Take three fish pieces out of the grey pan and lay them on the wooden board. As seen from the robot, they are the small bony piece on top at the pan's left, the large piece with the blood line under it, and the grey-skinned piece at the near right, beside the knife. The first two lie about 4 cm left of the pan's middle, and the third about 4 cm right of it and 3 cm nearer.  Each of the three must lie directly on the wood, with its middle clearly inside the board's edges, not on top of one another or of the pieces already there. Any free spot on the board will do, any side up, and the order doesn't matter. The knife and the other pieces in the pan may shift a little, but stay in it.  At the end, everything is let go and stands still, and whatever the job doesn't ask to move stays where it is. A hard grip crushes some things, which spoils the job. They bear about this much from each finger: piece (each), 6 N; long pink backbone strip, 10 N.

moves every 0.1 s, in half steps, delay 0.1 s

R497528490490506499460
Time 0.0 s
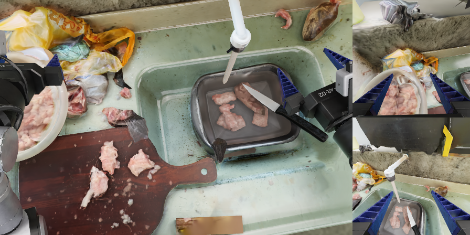C575 R561666326460526588591499542104e601678210 L424671330499560580600500500103e421678237

R494558479480512498460
R490554479482510499462
R490552479480510498481
R490562477476514498493
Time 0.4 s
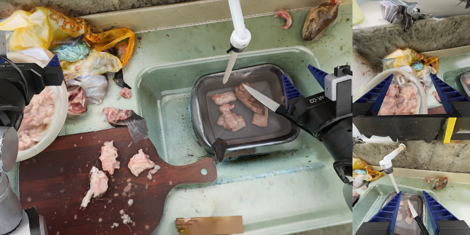C575 R561676323468537587594502534055e599680209 L424671330499560580600500500103e421678237

R487548481482510499500
R485548481484508499500
R490560477480512496500
R488550479482510499500
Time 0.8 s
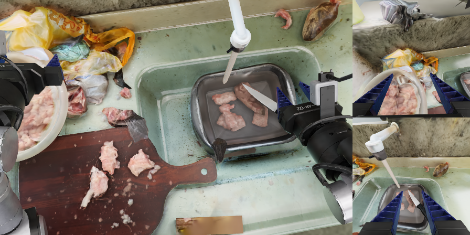C575 R560688319477550583597504524051e596682210 L424671330499560580600500500103e421678237

R487548481482510499500
R490560479478514498500
R485552481482510501500
R487552481482510499500
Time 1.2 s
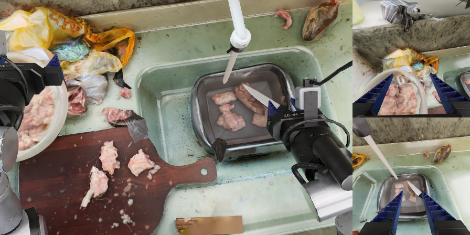C575 R559699314485562577599506514051e592685213 L424671330499560580600500500103e421678237

R492562477476514498500
R487550481480510500500
R491552487482510499500
R493564487478514496500
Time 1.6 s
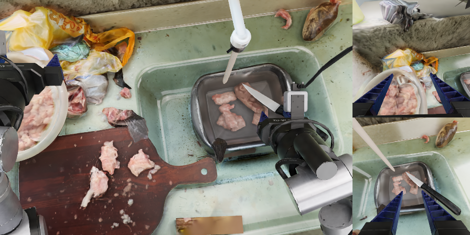C575 R558710310492573568600506505051e588687216 L424671330499560580600500500103e421678237

R491552489482510499500
R492542495482510499500e495498532
R500542498480512498500e497496542
R500536502482510497500
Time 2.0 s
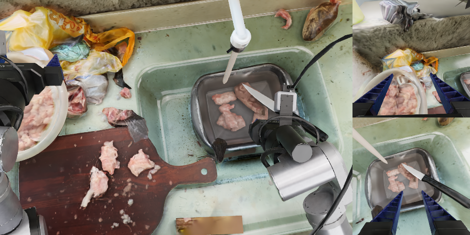C575 R557721308499582557600505495051e584688221 L424671330499560580600500500103e421678237

R500520502490506499500
R496516504492504499500
R500520504490506499500e506492527
R498518504492506499500e510490527
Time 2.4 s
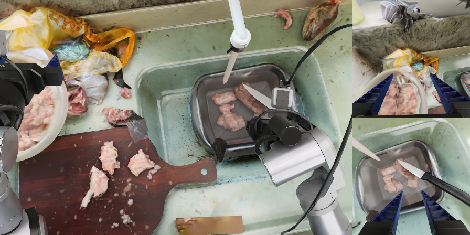C575 R557726309503587550599503489051e583688226 L424671330499560580600500500103e421678237

R502514504492504497500
R500514502492502499500
R500512504494504500500
R498514502494504500500
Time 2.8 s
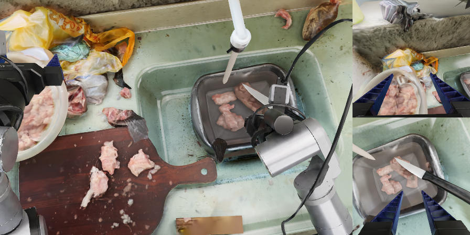C575 R557729309505589545599501486051e584687230 L424671330499560580600500500103e421678237

R496512502494504500500e513488519
R498506500e517488513
hold
hold
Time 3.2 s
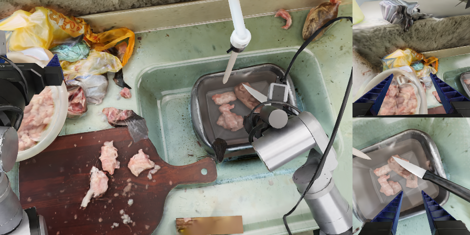C575 R557731309507591542599500484051e584685233 L424671330499560580600500500103e421678237

hold
R500504504
R501510508500498500500
R502510506
R504510506e518488505
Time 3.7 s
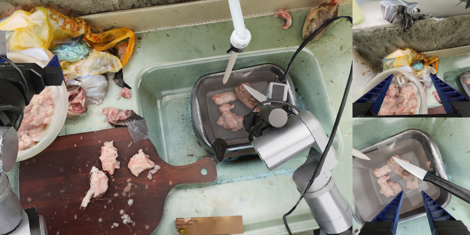C575 R557732310506591542599500484051e585685233 L424671330499560580600500500103e421678237

R501512508e522486506
R504510506500498500500
R502510506
R504512506500498500500
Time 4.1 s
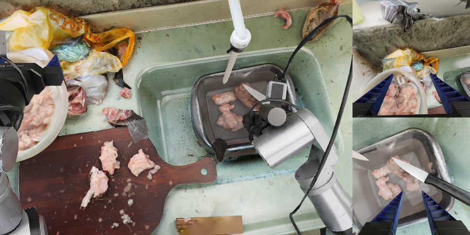C575 R557734312505591542599501485051e587683234 L424671330499560580600500500103e421678237

R504510504
R504510504
R504514504500498500500e514490505
R502512504e515488507
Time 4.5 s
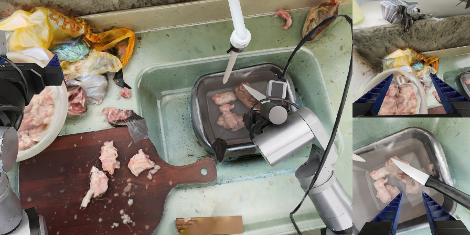C575 R558736313505590542599501486051e587683234 L424671330499560580600500500103e421678237

R504512504
R500512506
R502512504
R500510504
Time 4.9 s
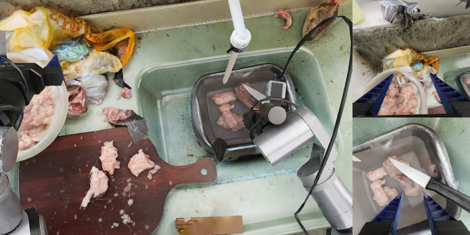C575 R558739314505590542599501487051e589682235 L424671330499560580600500500103e421678237

R498512502
R498512502
R500512500
R500512500
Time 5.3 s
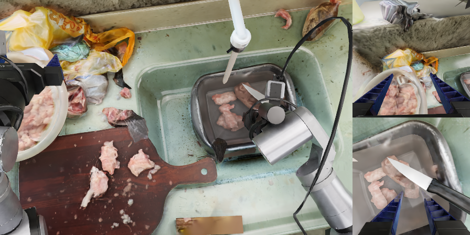C575 R558741315505590543599501487051e589682235 L424671330499560580600500500103e421678237

R500512498
R498510498
R498510498
R498510498
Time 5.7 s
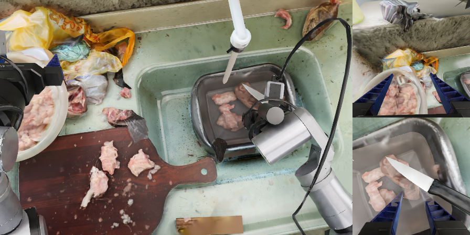C575 R558743315505590543599501487051e588683235 L424671330499560580600500500103e421678237

R500512498
R500512498
R500500500
R500500500500500500500
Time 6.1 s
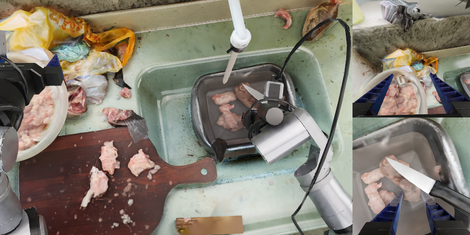C575 R558743316505590543599501487051e588683235 L424671330499560580600500500103e421678237

hold
hold
R500502498500500500495
R500502498500500500495
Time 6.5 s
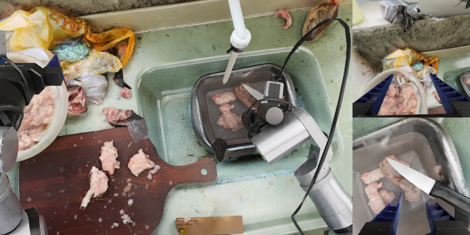C575 R558743316505590543599501487050e588683235 L424671330499560580600500500103e421678237

R500500500500500500495
R498500500500500500495
R498500500500500500495
R500500500500500500495
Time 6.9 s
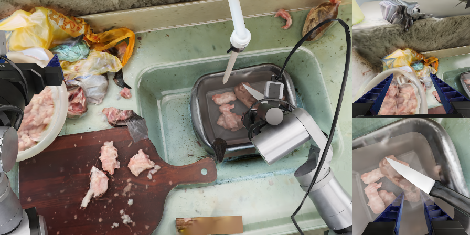C575 R558744316505590543599501487043e588683234 L424671330499560580600500500103e421678237

R500500500500500500495
R500500500500500500495
R500500500500500500495
R500500500500500500495
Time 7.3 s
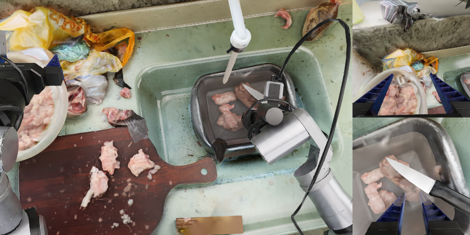C575 R558744316505590543599501487037e588683234 L424671330499560580600500500103e421678237

hold
hold
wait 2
R500500500500500500495
R500498500500500500495
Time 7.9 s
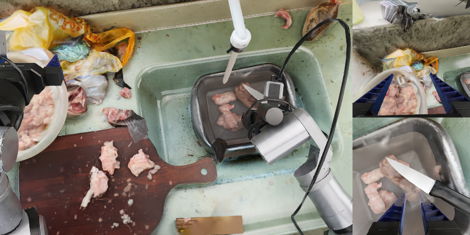C575 R558744316505590543599501487033e588683234 L424671330499560580600500500103e421678237

R495494488500500500495
R490492475500500500495
R486484471500500500495
R484476471500500500508
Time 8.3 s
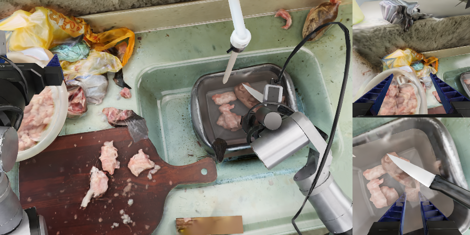C575 R557742312505590543599501487032e588683233 L424671330499560580600500500103e421678237

R482458474
R478444476
R465426483502484500500
R455412488502472502500e523468542
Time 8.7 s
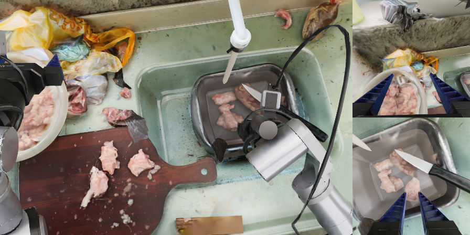C575 R553733306504591542599501489033e589683233 L424671330499560580600500500103e421678237

R455408490504470500500e528456554
R454408492504468498500
R460428493502468500500
R472444498504470500500
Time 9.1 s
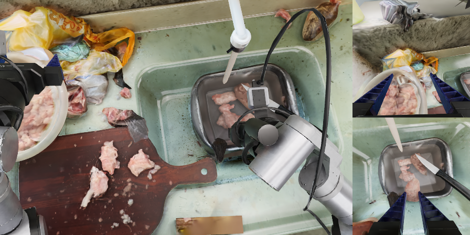C575 R543716303494590542599502512033e592676242 L424671330499560580600500500103e421678237

R490470499502484500500e524464524
R498488504e521472516
R502498504
hold
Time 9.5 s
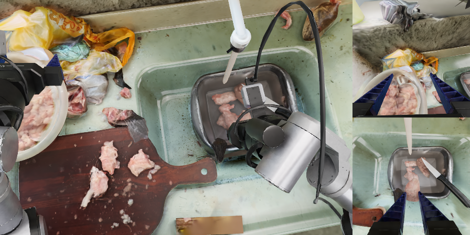C575 R540711302489590542598502522033e595672246 L424671330499560580600500500103e421678237

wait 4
R475490490500488498500
R448482478500474498500
R440480475500472500500e497472536
R444484473500474500500e501466538
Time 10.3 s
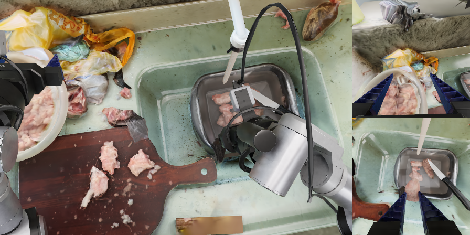C575 R533709300485590541595501532033e593671249 L424671330499560580600500500103e421678237

R444484473502472498500
R444486471500474500500
R442488467500472500500e485474535
R441490465500472500500e487466539
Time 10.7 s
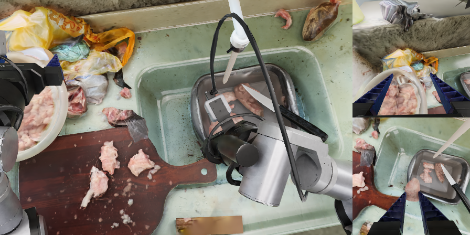C575 R522706294478590537587501549033e590666256 L424671330499560580600500500103e421678237

R448490468500474498500
R445494463500474498500
R441496457500472500500
R443496457500472500500e475470534
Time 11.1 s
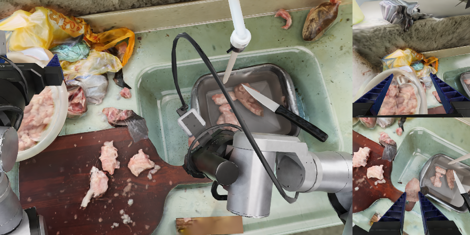C575 R510704287472590532576501565033e585663263 L424671330499560580600500500103e421678237

R445496459500472500500e475460540
R447496462502470498500
R447498460500472498500
R447498458498474498500e458476529
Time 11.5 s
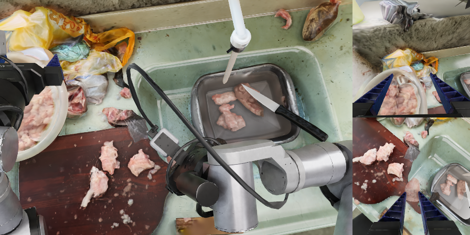C575 R498703279466590526561500579033e578658269 L424671330499560580600500500103e421678237

R445500457500474498500e457466533
R445498459502476500500
R445506457500472500500
R449512462500470500500e459486515
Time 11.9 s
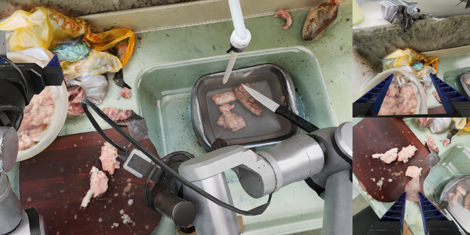C575 R487703270462590519545500589033e569655274 L424671330499560580600500500103e421678237

R456514468498476498500e465480515
R479508484500488498500
R489516491500486500500
R493526491500482500500
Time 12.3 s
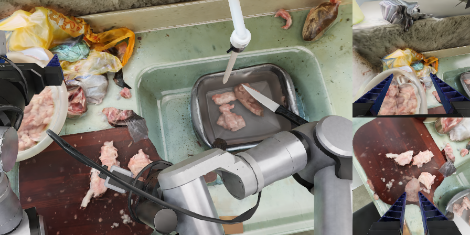C575 R479706265459590513531500595033e563653276 L424671330499560580600500500103e421678237

R497528492498484498500
R496522494500486498500e502500500
R496518496500490500500
R498510498
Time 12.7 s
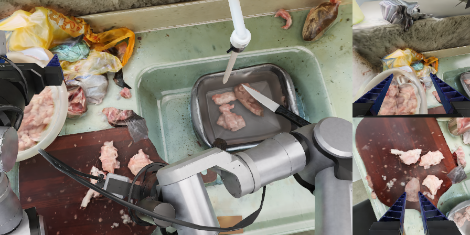C575 R478710263458591508520500598033e564654275 L424671330499560580600500500103e421678237

R500510500
R500514498
R500516498
R500516496
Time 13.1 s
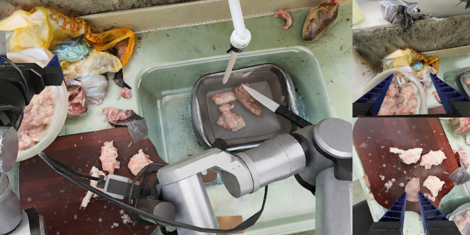C575 R477713263458590508519500598033e564654275 L424671330499560580600500500103e421678237

R500510496
R500506496
hold
hold
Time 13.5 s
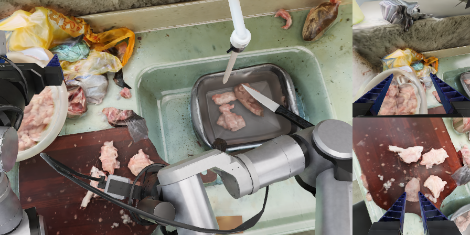C575 R477714263458591508519500598033e564655274 L424671330499560580600500500103e421678237

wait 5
R500498500500500500519
R500498500500500500519
R500490500500500500510
R500482500
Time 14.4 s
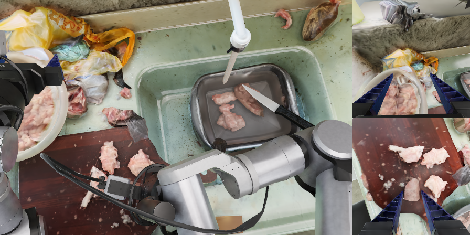C575 R478714263458591508519500598050e565655275 L424671330499560580600500500103e421678237

R516458505500502500495
R533438511500504500500
R548454532504514502500
R555478543504524502500
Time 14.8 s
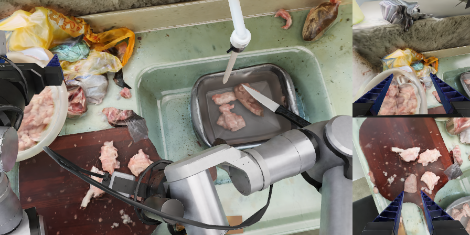C575 R482706264459591509522501598046e568651275 L424671330499560580600500500103e421678237

R561492541502526500500
R559496541502524502500
R559498541502524502500
R559500541502524502500
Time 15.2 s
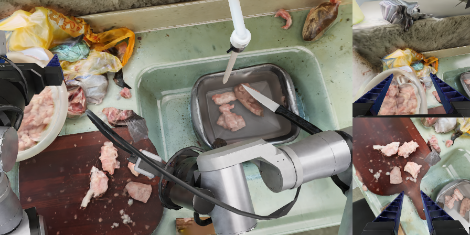C575 R494704273460590517539499592046e581648272 L424671330499560580600500500103e421678237

R538500527502516502500
R540500527502518502500
R551498538502522502500
R561500545502524500500e551496466
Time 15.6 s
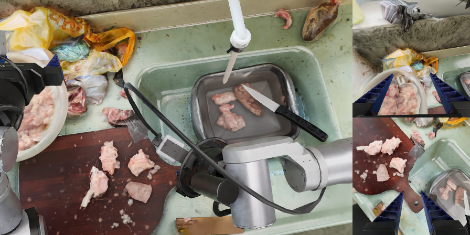C575 R504704280461589524551499586046e591647268 L424671330499560580600500500103e421678237

R538500527502516500500e530502476
R540502527502516502500
R553502538502520502500
R563502545502524500500
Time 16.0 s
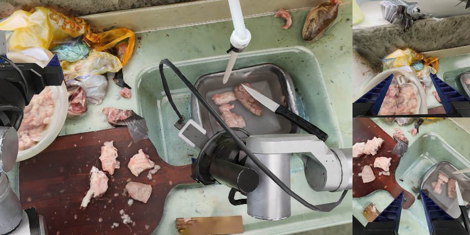C575 R513704287464588530562499578046e599645262 L424671330499560580600500500103e421678237

R540502531502516500500
R538508531502516502500
R547516540502522502500
R558520547502528500500
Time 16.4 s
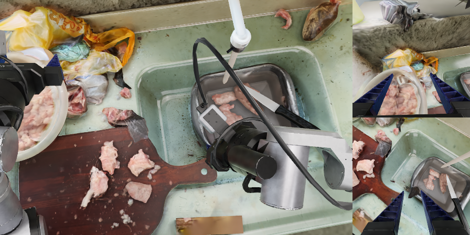C575 R522706294467587536572498569046e605643257 L424671330499560580600500500103e421678237

R549530544502530502500
R543540544502532502500e506530480
R530536530500524502500e501532486
R522540528500520502500
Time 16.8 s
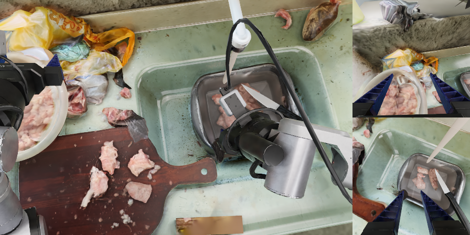C575 R532712304475586544585498553046e607646253 L424671330499560580600500500103e421678237

R520548532502522502500
R518552524500520502500
R515542519500516502500
R509534515500516500500
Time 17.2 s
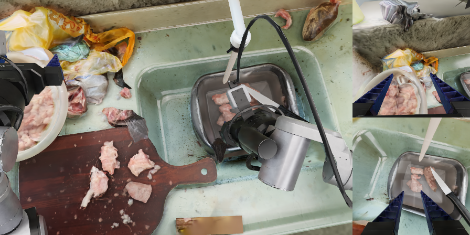C575 R535721310480585548592499540046e606652251 L424671330499560580600500500103e421678237

R505530510500514500500
R502526506500512502500
R504520504500510502500
R502516502500508500500
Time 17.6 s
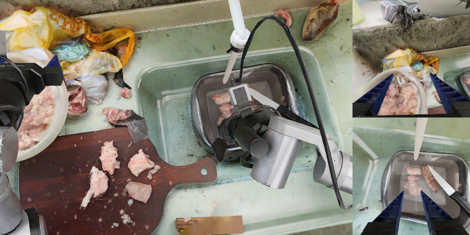C575 R536727312484585550595500531046e603657251 L424671330499560580600500500103e421678237

R502514504500508500500
R502514502500506500500
R504514504500506500500
R502514502500508500500
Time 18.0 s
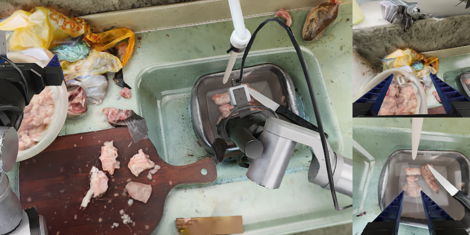C575 R536729313486584552596500527046e602659251 L424671330499560580600500500103e421678237

R502508502
R502504498
hold
hold
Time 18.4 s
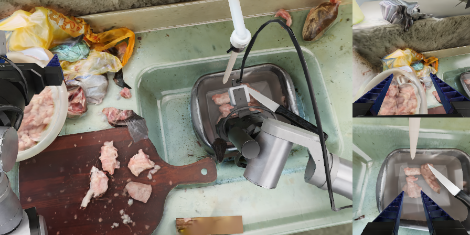C575 R536731313487584552597500524046e601661251 L424671330499560580600500500103e421678237

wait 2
R500514504
R499528510500502500500
R497536510
R499536510498504500500
R500528506
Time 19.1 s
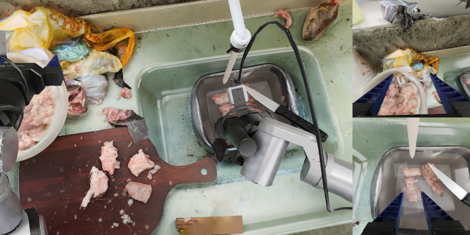C575 R536736315488584552597500523046e599663251 L424671330499560580600500500103e421678237

R498520502
R498516500
R498516500
R500508500500500500495
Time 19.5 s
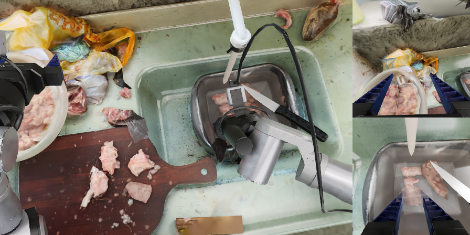C575 R536740316489585552598500521046e598665250 L424671330499560580600500500103e421678237

R500502500500500500495
R498500500500500500495
R498500500500498500495
R498500500500498500495
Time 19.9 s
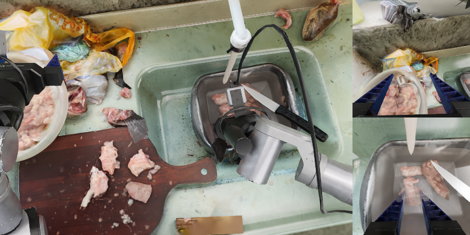C575 R536741316489585552598500521040e598665250 L424671330499560580600500500103e421678237

R500500500500500500495
R500500500500500500495
R500500500500500500495
R500500500500500500495
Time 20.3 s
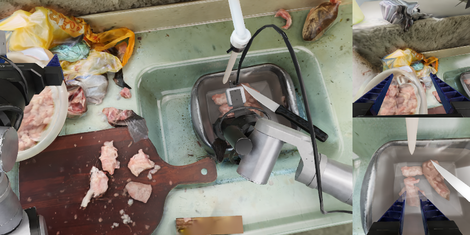C575 R536741316488585552598500522033e598665250 L424671330499560580600500500103e421678237

R500500500500500500495
hold
hold
hold
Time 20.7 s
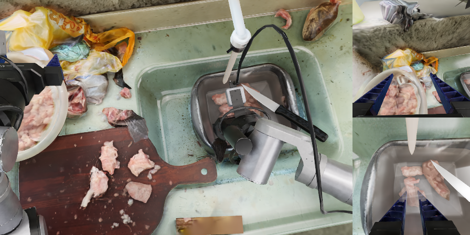C575 R536741316488585552598500522029e598665250 L424671330499560580600500500103e421678237

hold
R500498500500500500495
R500498500500500500508
R500476494
R501454490
R493426487502488502500
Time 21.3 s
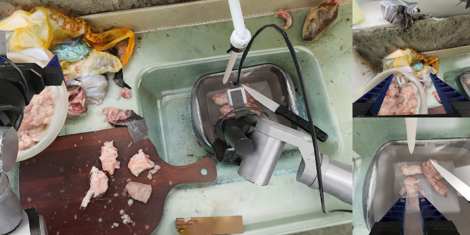C575 R537738314489585551598500522029e599663250 L424671330499560580600500500103e421678237

R485412481504478504500
R482402478506472504500e535454495
R478400474504468504500e535450493
R484418479504466504500
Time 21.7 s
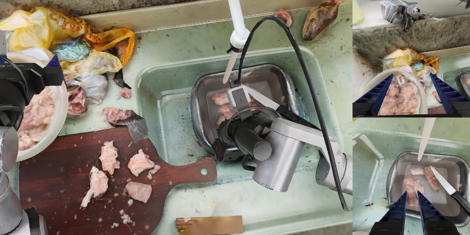C575 R534721309478584549593502538029e605655250 L424671330499560580600500500103e421678237

R487436487506466504500
R494466496504482502500
R500490502
R498498500
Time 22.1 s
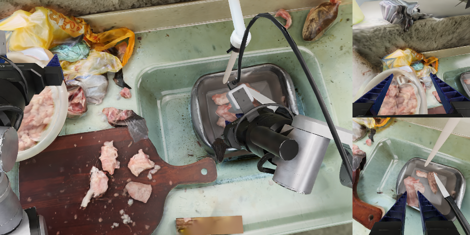C575 R532711307468583546585503553029e610646249 L424671330499560580600500500103e421678237

hold
R478490478502490500500
R457480458502478502500
R448476452502474504500
R468484471502484502500
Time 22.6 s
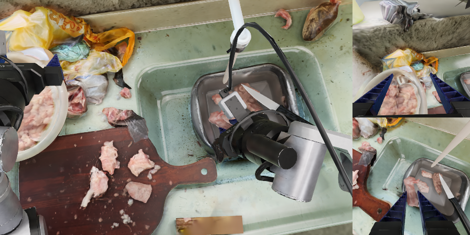C575 R526708301463582543579503561029e610646249 L424671330499560580600500500103e421678237

R464488469502484502500
R451488460502480502500
R442488453502478502500
R458492469502484502500
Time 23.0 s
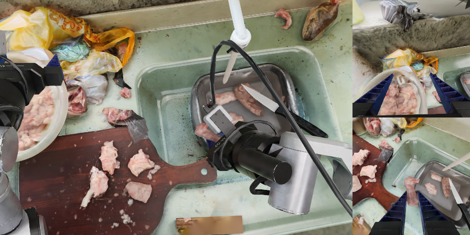C575 R518706294457581539570504571029e608647251 L424671330499560580600500500103e421678237

R456494468502484502500
R447494464502482502500
R439492457502480502500e462540521
R458494471502486502500e471532514
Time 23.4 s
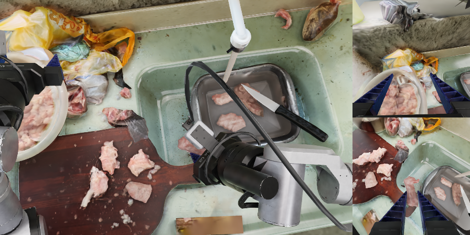C575 R508705286451581534561504579029e603651255 L424671330499560580600500500103e421678237

R456496470502484502500
R447498464502480502500
R437496457502478504500
R458498473502486502500
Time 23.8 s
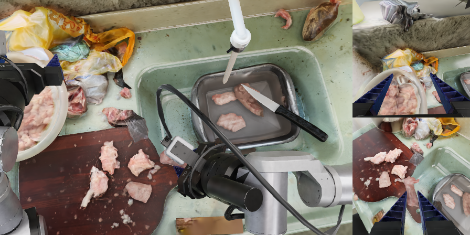C575 R498704279446580528550504586029e596657258 L424671330499560580600500500103e421678237

R458498471502484502500
R447498464502480502500
R439496459502478502500
R458498473502486500500
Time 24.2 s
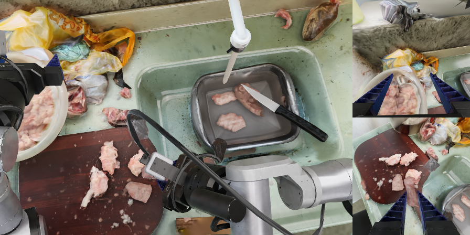C575 R488704271442578521539504592029e588661262 L424671330499560580600500500103e421678237

R458498473502486502500e459520509
R449498466502480502500
R441498459502478502500
R458498473502486502500
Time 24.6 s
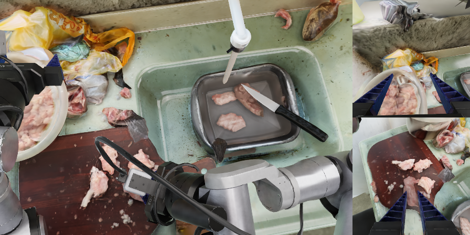C575 R478704264438578514526503596029e579664265 L424671330499560580600500500103e421678237

R458498471502486502500
R449498464502480502500
R441498459502478502500
R458500473502486502500
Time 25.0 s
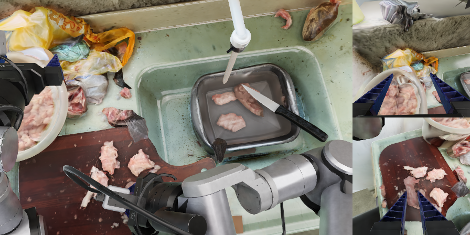C575 R468703257436577507514503599029e569666267 L424671330499560580600500500103e421678237

R458502471502486502500
R447506466502482502500
R445506461502480502500e446516496
R462506475502488500500e462514493
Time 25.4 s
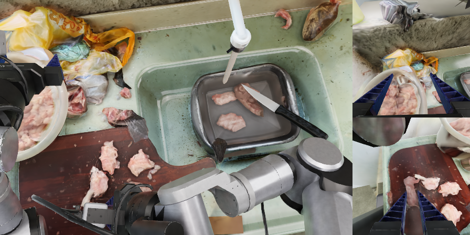C575 R458704250434576500501501600029e560667268 L424671330499560580600500500103e421678237

R477518484500488502500
R483528489500484502500
R489532491500486500500
R491524493500488500500
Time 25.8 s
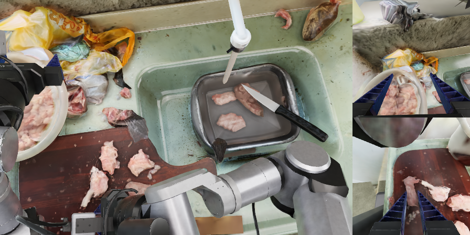C575 R452708246434575493490501600029e556669267 L424671330499560580600500500103e421678237

R493518491500490500500
R494514496500494500500
R496512496
R496512498
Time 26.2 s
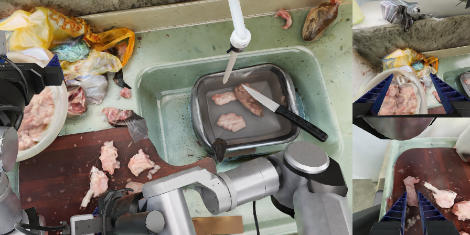C575 R451712245435575489484500599029e556669266 L424671330499560580600500500103e421678237

R496514498
R498514498
R498510498
R498504500
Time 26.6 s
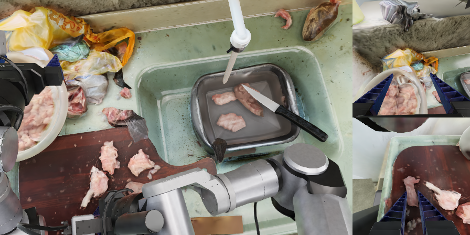C575 R451714245435575489484501599029e557670266 L424671330499560580600500500103e421678237

hold
hold
hold
R500500498500500502517
R500498498500500502517
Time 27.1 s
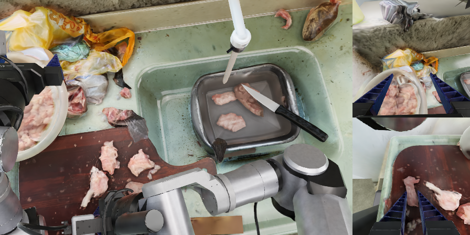C575 R451715245434575489484501599033e557671266 L424671330499560580600500500103e421678237

R500490500500500500510
R500482502
R515458507500500500514
R531438513500500500514
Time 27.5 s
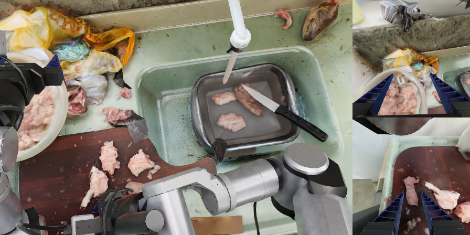C575 R452712245435575488484501599049e558670266 L424671330499560580600500500103e421678237

R546454532502506498507
R553478540502508496500
R559490541500510494500
R534492525500506498500
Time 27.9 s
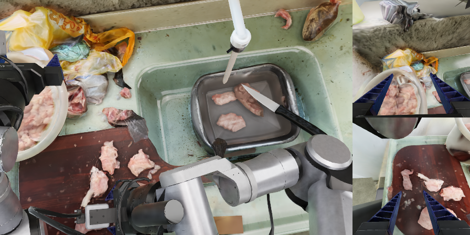C575 R462705251437577491488501599059e564664269 L424671330499560580600500500103e421678237

R534496525498506498500
R550498532498508496500
R559498543500510496500e555492486
R536498525e533500489
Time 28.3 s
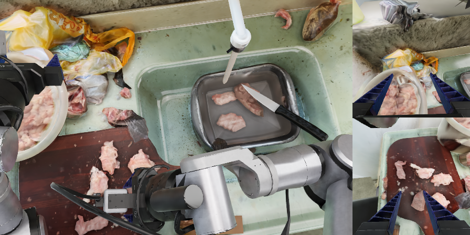C575 R471704258439579494493502600059e573662269 L424671330499560580600500500103e421678237

R536500527498506496500
R551498534498506494500
R561498545500510494500
R536500527500506498500
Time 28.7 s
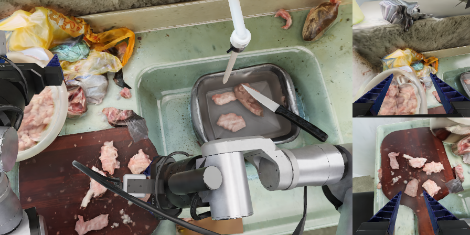C575 R481705264441581496497503600059e582659267 L424671330499560580600500500103e421678237

R534500525500506498500
R549500534500508496500
R559498543500510494500
R536498527498506498500
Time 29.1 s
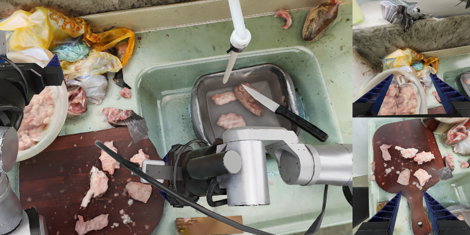C575 R490705271444583499502503600059e590655264 L424671330499560580600500500103e421678237

R536498527500506498500
R551500534500508496500
R559500545500510494500e534486479
R536500529498508496500e517496485
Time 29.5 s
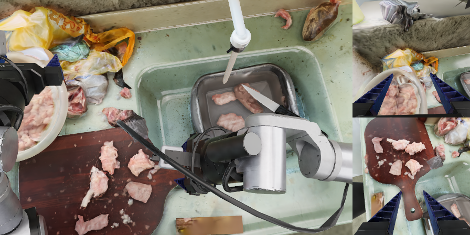C575 R500705277446584501507503600059e597651261 L424671330499560580600500500103e421678237

R538500527498506496500
R551500534500508496500
R561500545500512494500
R536500525500506496500
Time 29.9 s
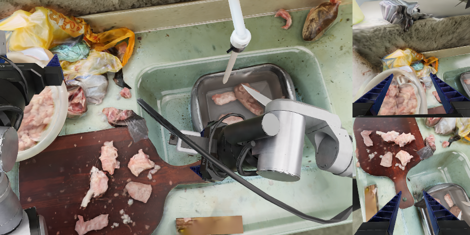C575 R509705284449586504512503599059e602649258 L424671330499560580600500500103e421678237

R538504529500506496500
R551508536498506496500
R561508545498510494500
R536504527500508496500
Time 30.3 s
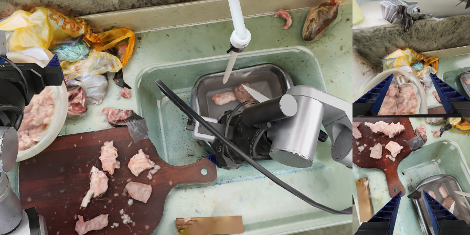C575 R519706291452588505516503599059e605646256 L424671330499560580600500500103e421678237

R534512527500508496500
R545522536500508496500
R555526545498510494500
R534516527498508496500e502510494
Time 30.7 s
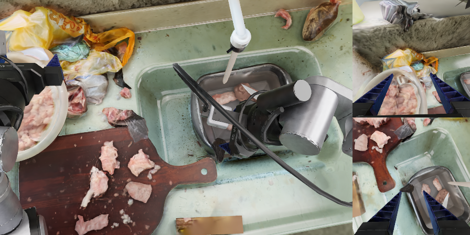C575 R527709298456589508522502598059e607644254 L424671330499560580600500500103e421678237

R528526522500508496500e498516494
R530542530500508496500
R539552535498510494500
R522532520498508496500
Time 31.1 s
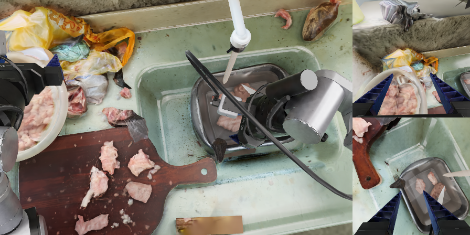C575 R534716304459591510528502596059e607647253 L424671330499560580600500500103e421678237

R519536518498506496500
R520548524500506496500
R522548524500508494500
R517540517498506496500
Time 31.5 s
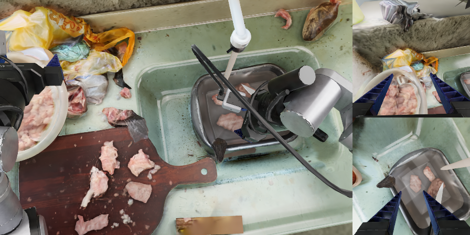C575 R539724309463592512532501595059e605650253 L424671330499560580600500500103e421678237

R507532513498506498500
R501528510500506496500
R498524506
R496518506500504498500
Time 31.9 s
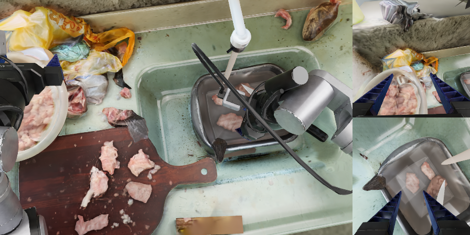C575 R541731311466593512536501593059e603653254 L424671330499560580600500500103e421678237

R500514506
R498512504
R500512504500502498500
R498514502
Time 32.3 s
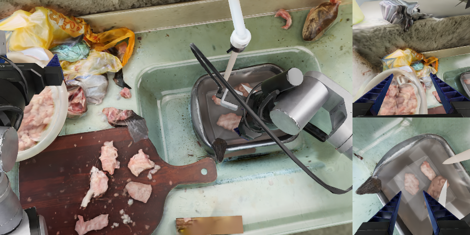C575 R540734312468594513538501593059e601655255 L424671330499560580600500500103e421678237

R498512504500502498500
R498506504
hold
hold
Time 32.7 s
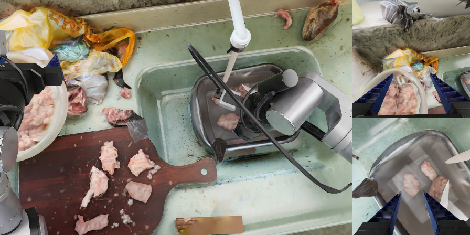C575 R540736312469594513539500592059e600656255 L424671330499560580600500500103e421678237

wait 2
R498504500
R498510500
R498514500500498500500
R500514498
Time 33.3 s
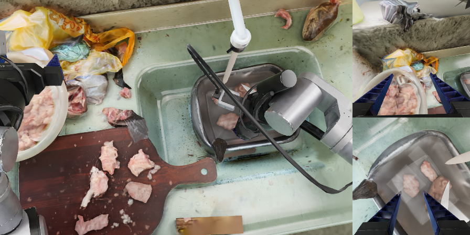C575 R540737312469594513539500592059e600657255 L424671330499560580600500500103e421678237

R500514498500498500500
R500514498
R500516498
R498516500
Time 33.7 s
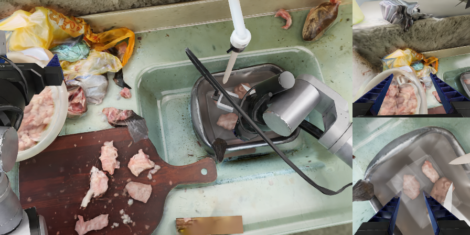C575 R539740312469594513538500593059e599658255 L424671330499560580600500500103e421678237

R498514500500498500500
R498512500
R500514500
R500514500
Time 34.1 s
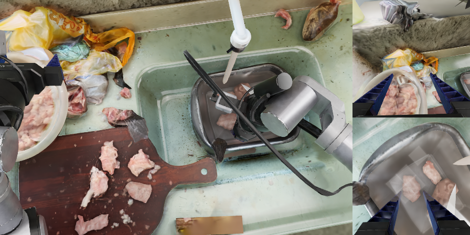C575 R539742313469594513537500593059e598659255 L424671330499560580600500500103e421678237

R500512498
R500512498
R500512498
R502510498
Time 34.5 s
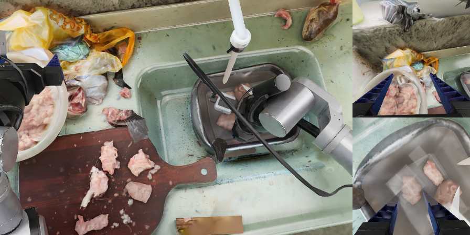C575 R539744313469594513537500593059e597660255 L424671330499560580600500500103e421678237

R502510498
R502512498
R500500500
R500500500
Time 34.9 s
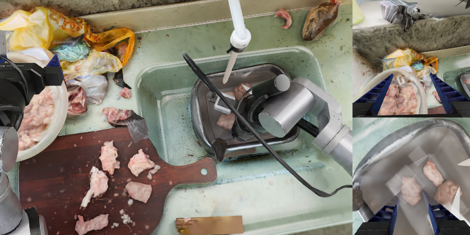C575 R538745313468594513537499593059e597660255 L424671330499560580600500500103e421678237

hold
hold
R500500500502500502495
R500500500502500502495
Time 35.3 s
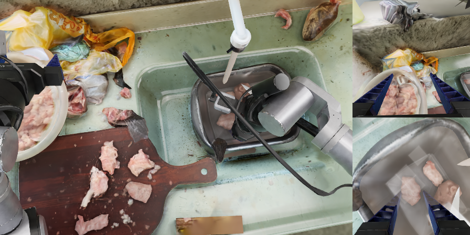C575 R538745313468594513537499593058e597660255 L424671330499560580600500500103e421678237

R502500498500500500495
R502498500500500500495
R500498502500500500495
R500498502500500500495
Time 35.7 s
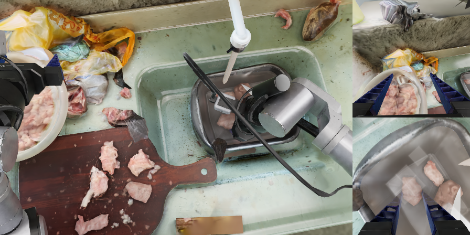C575 R538745313468594513537500593051e597660255 L424671330499560580600500500103e421678237

R500500502500500500495
R500500500500500500495
hold
hold
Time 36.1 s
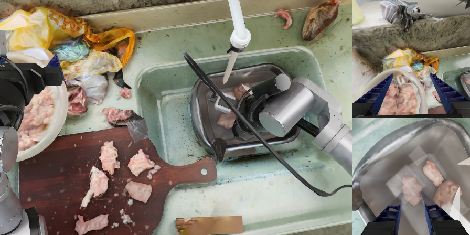C575 R539745313468594513537500593046e597660255 L424671330499560580600500500103e421678237

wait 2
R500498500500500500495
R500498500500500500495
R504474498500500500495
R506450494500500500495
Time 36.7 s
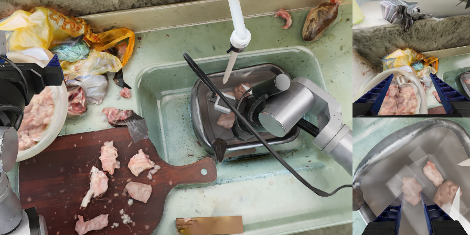C575 R539744313468594513537500593044e598659255 L424671330499560580600500500103e421678237

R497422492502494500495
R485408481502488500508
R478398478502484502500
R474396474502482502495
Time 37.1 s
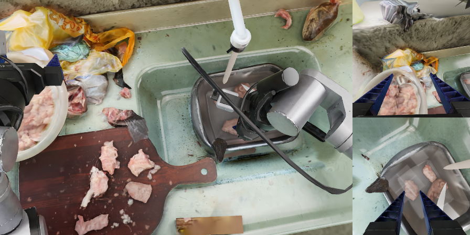C575 R537727310467594511532500595041e602652256 L424671330499560580600500500103e421678237

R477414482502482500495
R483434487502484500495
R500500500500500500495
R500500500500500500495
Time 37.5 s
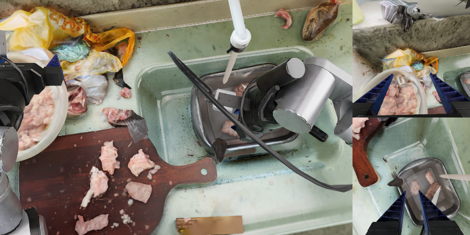C575 R534712306466593509522499597035e603646258 L424671330499560580600500500103e421678237

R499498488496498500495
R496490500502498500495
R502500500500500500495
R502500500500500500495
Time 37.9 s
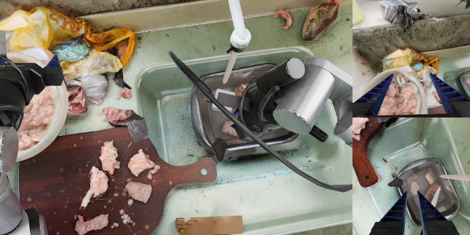C575 R533712306465593508522500598028e603646258 L424671330499560580600500500103e421678237

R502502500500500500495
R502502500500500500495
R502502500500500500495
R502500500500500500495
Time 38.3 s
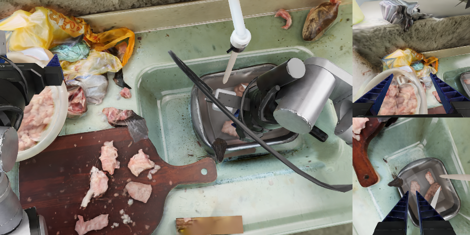C575 R533712306465593508522500598021e603646258 L424671330499560580600500500103e421678237

R500500500500500500495
R500500500500500500495
R500500500500500500495
R500500500500500500495
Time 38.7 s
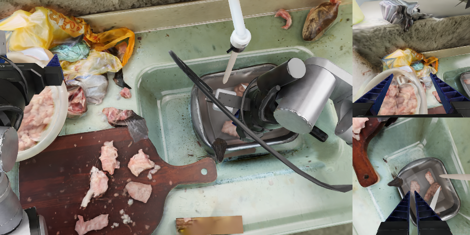C575 R534712306465593508522500598013e603646258 L424671330499560580600500500103e421678237

R500500500500500500495
R500500500500500500495
R500500500500500500495
hold
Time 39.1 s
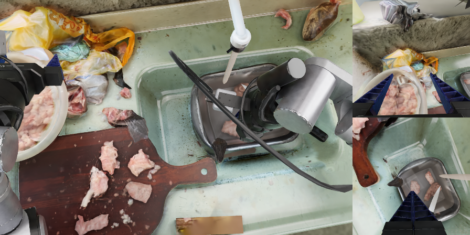C575 R534712306465593508522500598002e603646258 L424671330499560580600500500103e421678237

hold
hold
R507528509500500498540
R515556519500502498540
R515558513496504500540
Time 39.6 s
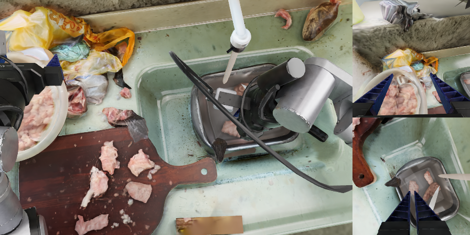C575 R535715308466594509522499598022e603647258 L424671330499560580600500500103e421678237

R513554511498504500528
R509552509500504500515
R508548503498502500505
R504532502
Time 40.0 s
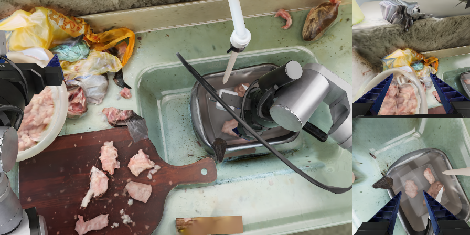C575 R537726310466594509525500597060e601652257 L424671330499560580600500500103e421678237

R502528500498502500500
R500526498
R500524498
R500518498
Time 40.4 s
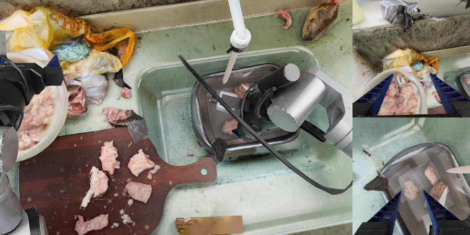C575 R538732311466594509525500597060e600654256 L424671330499560580600500500103e421678237

R500516498500502498500
R498516498
R496516496
R500516496
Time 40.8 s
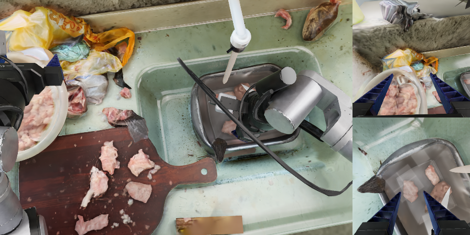C575 R538735311467594509526500596060e600655256 L424671330499560580600500500103e421678237

R500512498
R498506498
hold
hold
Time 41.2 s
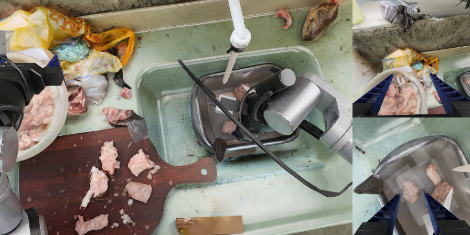C575 R538737310467594509526500596060e600656256 L424671330499560580600500500103e421678237

hold
R498506498
R498512500
R500512500
R500512500498502500500
R500514500
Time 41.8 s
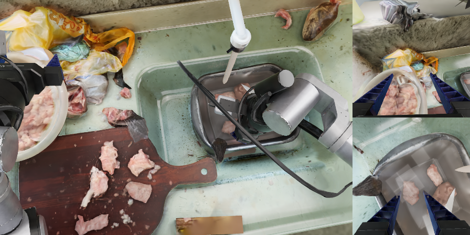C575 R538738310467594509527500596060e599657256 L424671330499560580600500500103e421678237

R500512500
R502512500
R502514500
R500512498
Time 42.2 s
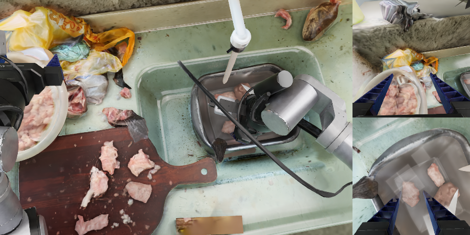C575 R538741311467594509527500596060e598658256 L424671330499560580600500500103e421678237

R500510498
R500512500
R500510500
R500510498
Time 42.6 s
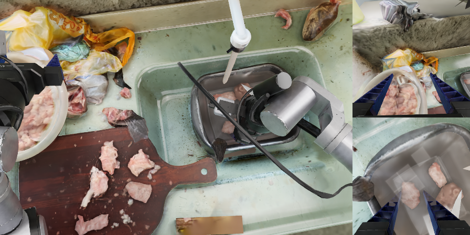C575 R538743311467594509527500596060e598659255 L424671330499560580600500500103e421678237

R500510498
R500512496
R500500500
R500500500500500500500
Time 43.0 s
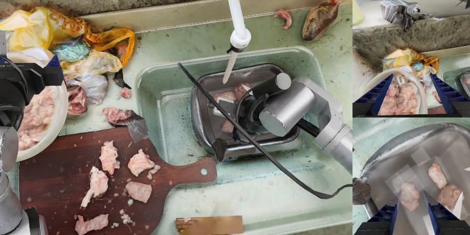C575 R538744311467594509527500596060e597660255 L424671330499560580600500500103e421678237

hold
hold
R502500504
R503498508
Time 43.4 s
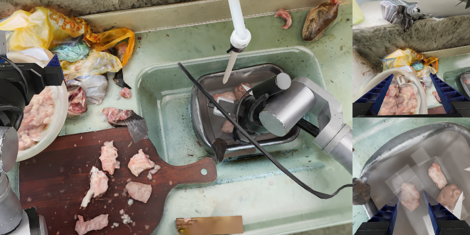C575 R538744311467594509527500596060e597660256 L424671330499560580600500500103e421678237

R503498512
R501498514
R501498514
R501498514
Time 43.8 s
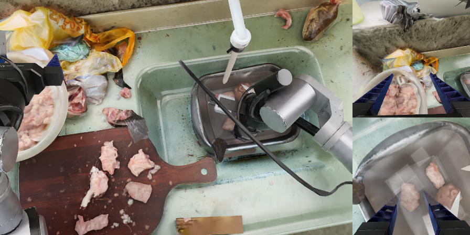C575 R539744313467594509527500596060e596660256 L424671330499560580600500500103e421678237

R503496514
R503496514
R499498510
R498498504
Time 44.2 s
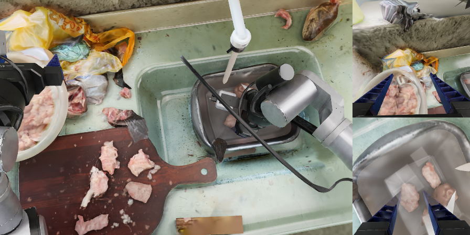C575 R539744315467594509527500596060e595660257 L424671330499560580600500500103e421678237

R498498502
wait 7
R504498496500504500500
R507498493500508500500
R513502491500508500500
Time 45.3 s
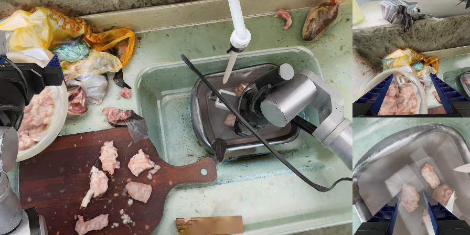C575 R539744315467594510529500596060e596660257 L424671330499560580600500500103e421678237

R513502491500508500500
R515502491500510500500
R513502491500508500500
R515502493500508500500
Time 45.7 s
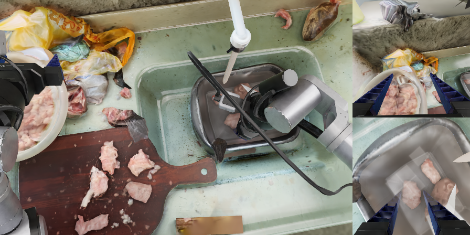C575 R541744314467594512535500594060e598659255 L424671330499560580600500500103e421678237

R514502495500510500500
R517502493498508498500
R515504493498506498500
R512506495500506500500
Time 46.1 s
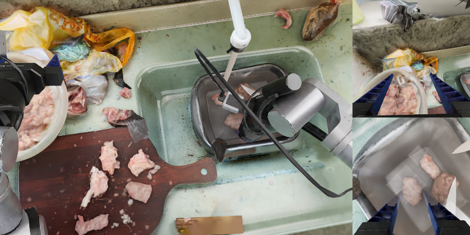C575 R543744313468594513540501592060e600659253 L424671330499560580600500500103e421678237

R508510497
R506510498
R506510498
R500500500
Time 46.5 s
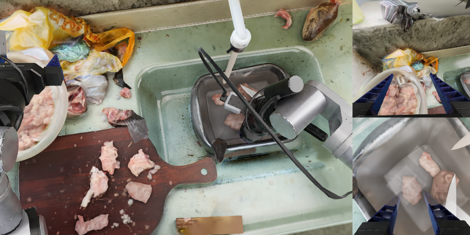C575 R544744313468594514542501591060e600659253 L424671330499560580600500500103e421678237

R500500500
hold
hold
hold
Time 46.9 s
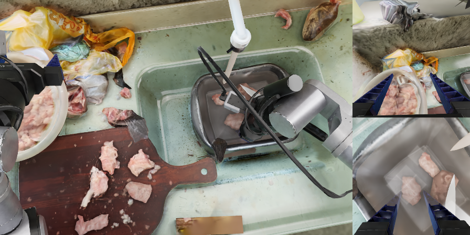C575 R544744313468594514542501591060e600659253 L424671330499560580600500500103e421678237

hold
R504502496500500500495
R506502494502500500495
R506502494500500500495
R504502496
R504502498500500500495
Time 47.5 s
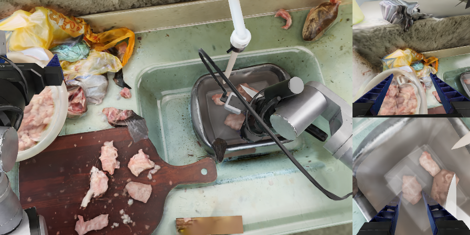C575 R544744312468594515542500591054e601659252 L424671330499560580600500500103e421678237

R504502498500500500495
R504502496500500500495
R502502496500500500495
R502502498500500500495
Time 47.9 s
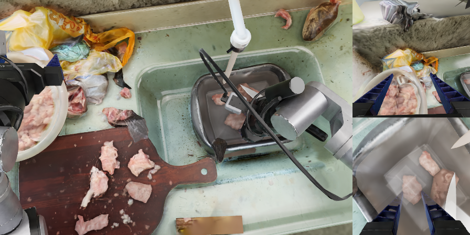C575 R544744312468593515542500591048e601659252 L424671330499560580600500500103e421678237

hold
hold
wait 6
R500500498498500500495
R500498498498500500495
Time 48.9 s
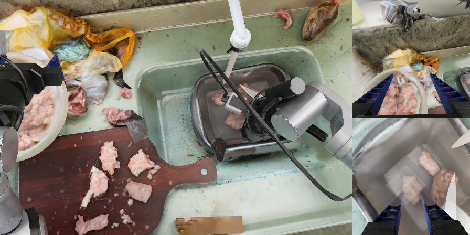C575 R545744312468593515542500591045e601659252 L424671330499560580600500500103e421678237

R500498498500500500495
R500498500500500500508
R502474498
R506448496
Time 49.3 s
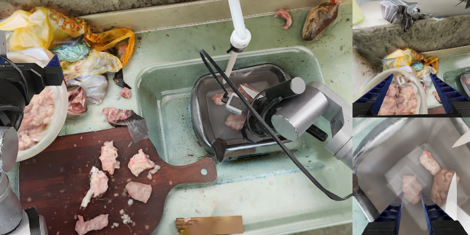C575 R545744311468594514542501591045e602658252 L424671330499560580600500500103e421678237

R490418495504494502500
R475404488504486502500
R463394483504482502500
R459390481504482502500
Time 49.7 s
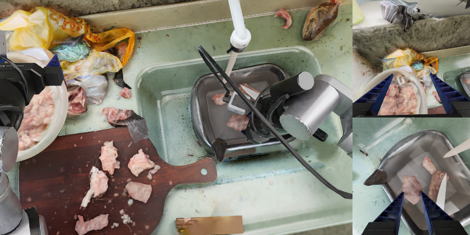C575 R543728308467594511537502593045e605651252 L424671330499560580600500500103e421678237

R465408485504480502500
R473430492504480500500
R484462497502490500500e493496509
R492484503e496504502
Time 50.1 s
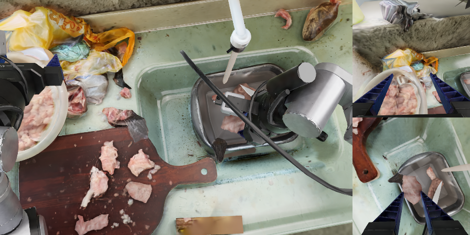C575 R537713304465593508525501597045e606645255 L424671330499560580600500500103e421678237

R496496504
R498496504
R496496504
R496496504
R498496504
R498496504
hold
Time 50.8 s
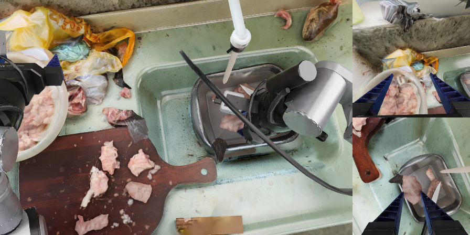C575 R537712304465593508524501597045e606645255 L424671330499560580600500500103e421678237

hold
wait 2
R477492482500496500500
R455482466500492500500
R441478457500490500500
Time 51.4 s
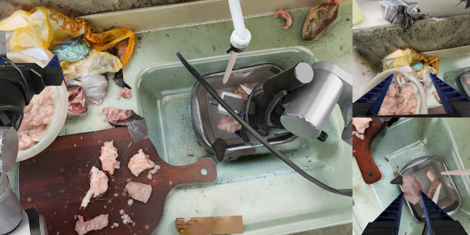C575 R534710302465593508523501597045e605646256 L424671330499560580600500500103e421678237

R464486473500494500500
R464490471500494500500
R455490460500494500500
R444488451500490502500
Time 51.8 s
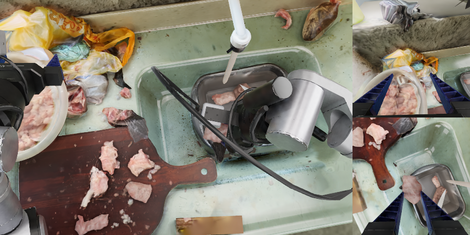C575 R525707295464593506519501598045e602647259 L424671330499560580600500500103e421678237

R466494469500494500500
R466496469500494500500
R455494458500492500500
R446494448500490500500
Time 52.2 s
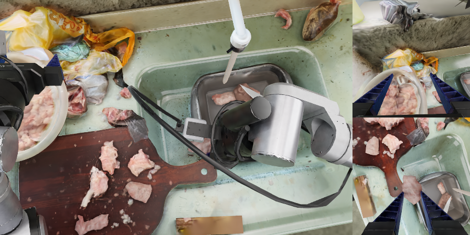C575 R516705288463593504514501599045e597649262 L424671330499560580600500500103e421678237

R467496467
R469498465500494500500
R459500457500494500500
R448500446500490500500
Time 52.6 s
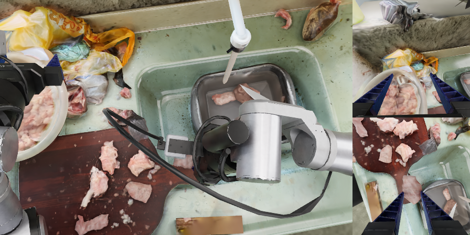C575 R507704280463593503510501599045e591651266 L424671330499560580600500500103e421678237

R469500465500494500500
R469498465500494500500
R457498456500494498500
R448498446500490500500e446494526
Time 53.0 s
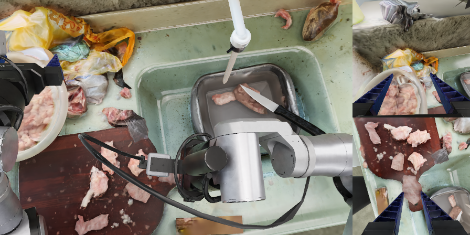C575 R499704271463593501506501600045e583653269 L424671330499560580600500500103e421678237

R469500467502494500500e472484518
R470500470502494500500
R457500456500492500500
R450498446500490500500
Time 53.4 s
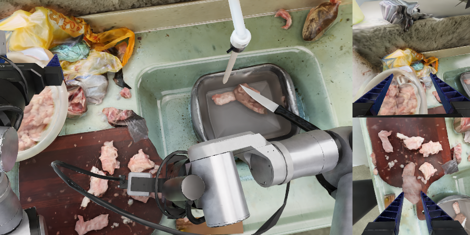C575 R490704263462593500501500600045e574652273 L424671330499560580600500500103e421678237

R470500468
R470504468500496500500e461482513
R457506458500494500500e445482516
R454506454500492500500
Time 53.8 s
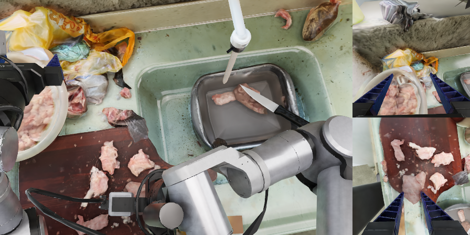C575 R482704255462593498497501600045e563652276 L424671330499560580600500500103e421678237

R470506470
R482518480500494498500
R485530485502494498500e484500501
R487530485500494500500e488500499
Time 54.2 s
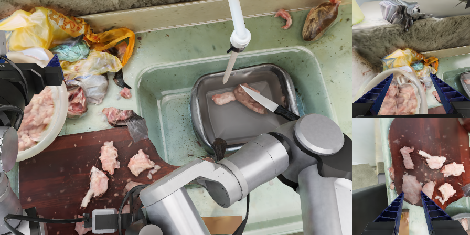C575 R475706249462593497492500600045e555653276 L424671330499560580600500500103e421678237

R491524489
R493520491500496500500
R495518490
R496512494
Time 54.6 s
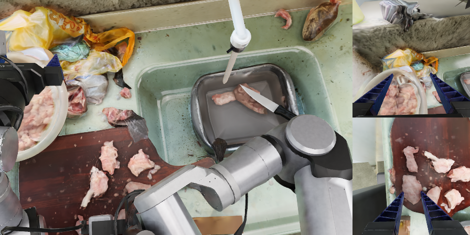C575 R473711247462592496489500599045e553653276 L424671330499560580600500500103e421678237

R498512496
R500514498
R502516498
R500516498
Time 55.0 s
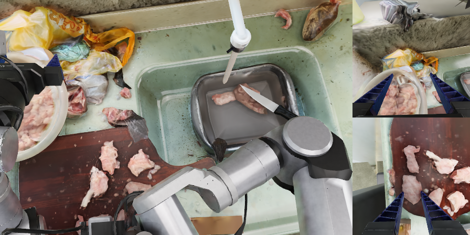C575 R472713246462592496489500599045e552655276 L424671330499560580600500500103e421678237

R500512498
R502506496
hold
hold
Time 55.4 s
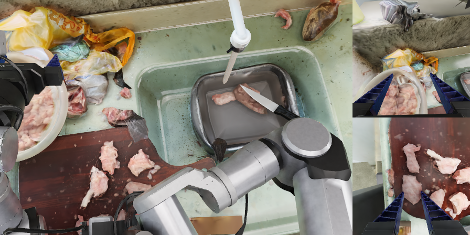C575 R472715246462592496489500599045e553655275 L424671330499560580600500500103e421678237

hold
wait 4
R500498502500500500516
R500498502500500500516
R500490500500500500509
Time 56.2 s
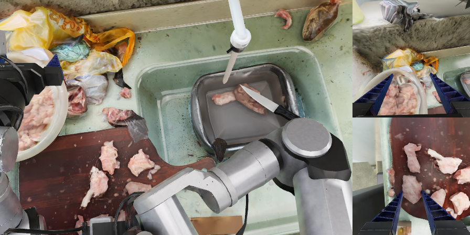C575 R472715246462592496489500599055e553655275 L424671330499560580600500500103e421678237

R500482500
R507460507
R515444511
R522438528502500500540
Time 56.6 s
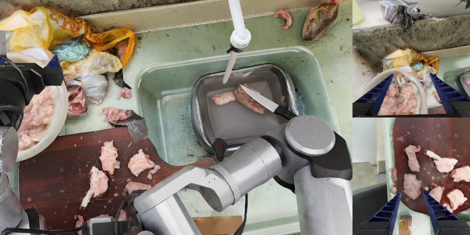C575 R474709246463593495489501599060e554653276 L424671330499560580600500500103e421678237

R529438540500500500540
R530442553502500500529
R532446557502500502509
R519468534
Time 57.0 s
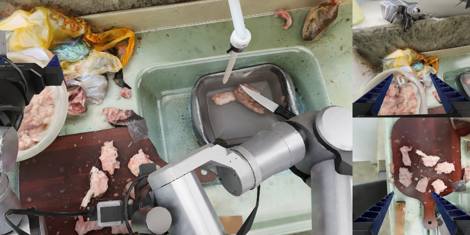C575 R480697254463593495488501599102e560645279 L424671330499560580600500500103e421678237

R503490512e508484503
Re498490502
hold
hold
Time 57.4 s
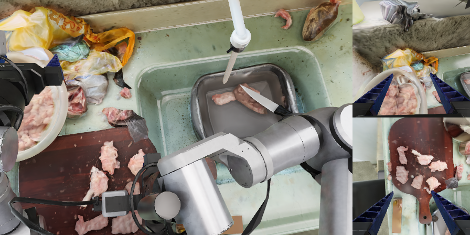C575 R481695257462592495488500599103e564642279 L424671330499560580600500500103e421678237

hold
hold
hold
hold
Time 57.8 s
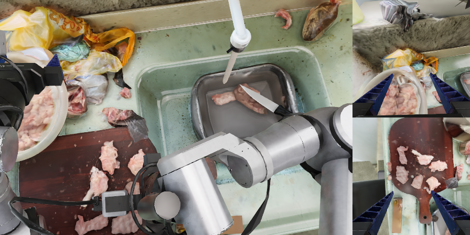C575 R481695257462592495488500599103e564642279 L424671330499560580600500500103e421678237

hold
hold
hold
hold
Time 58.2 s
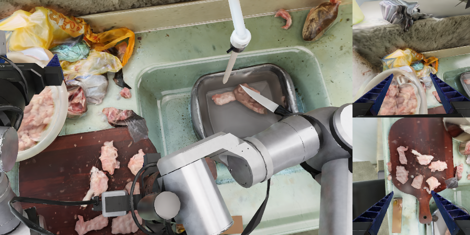C575 R481695257462592495488500599103e564642279 L424671330499560580600500500103e421678237

hold
hold
hold
hold
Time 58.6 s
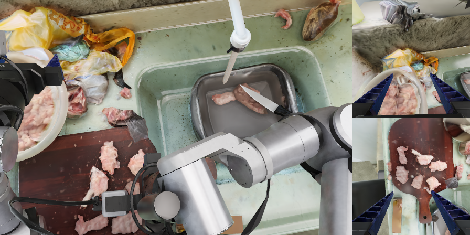C575 R481695257462592495488500599103e564642279 L424671330499560580600500500103e421678237

done
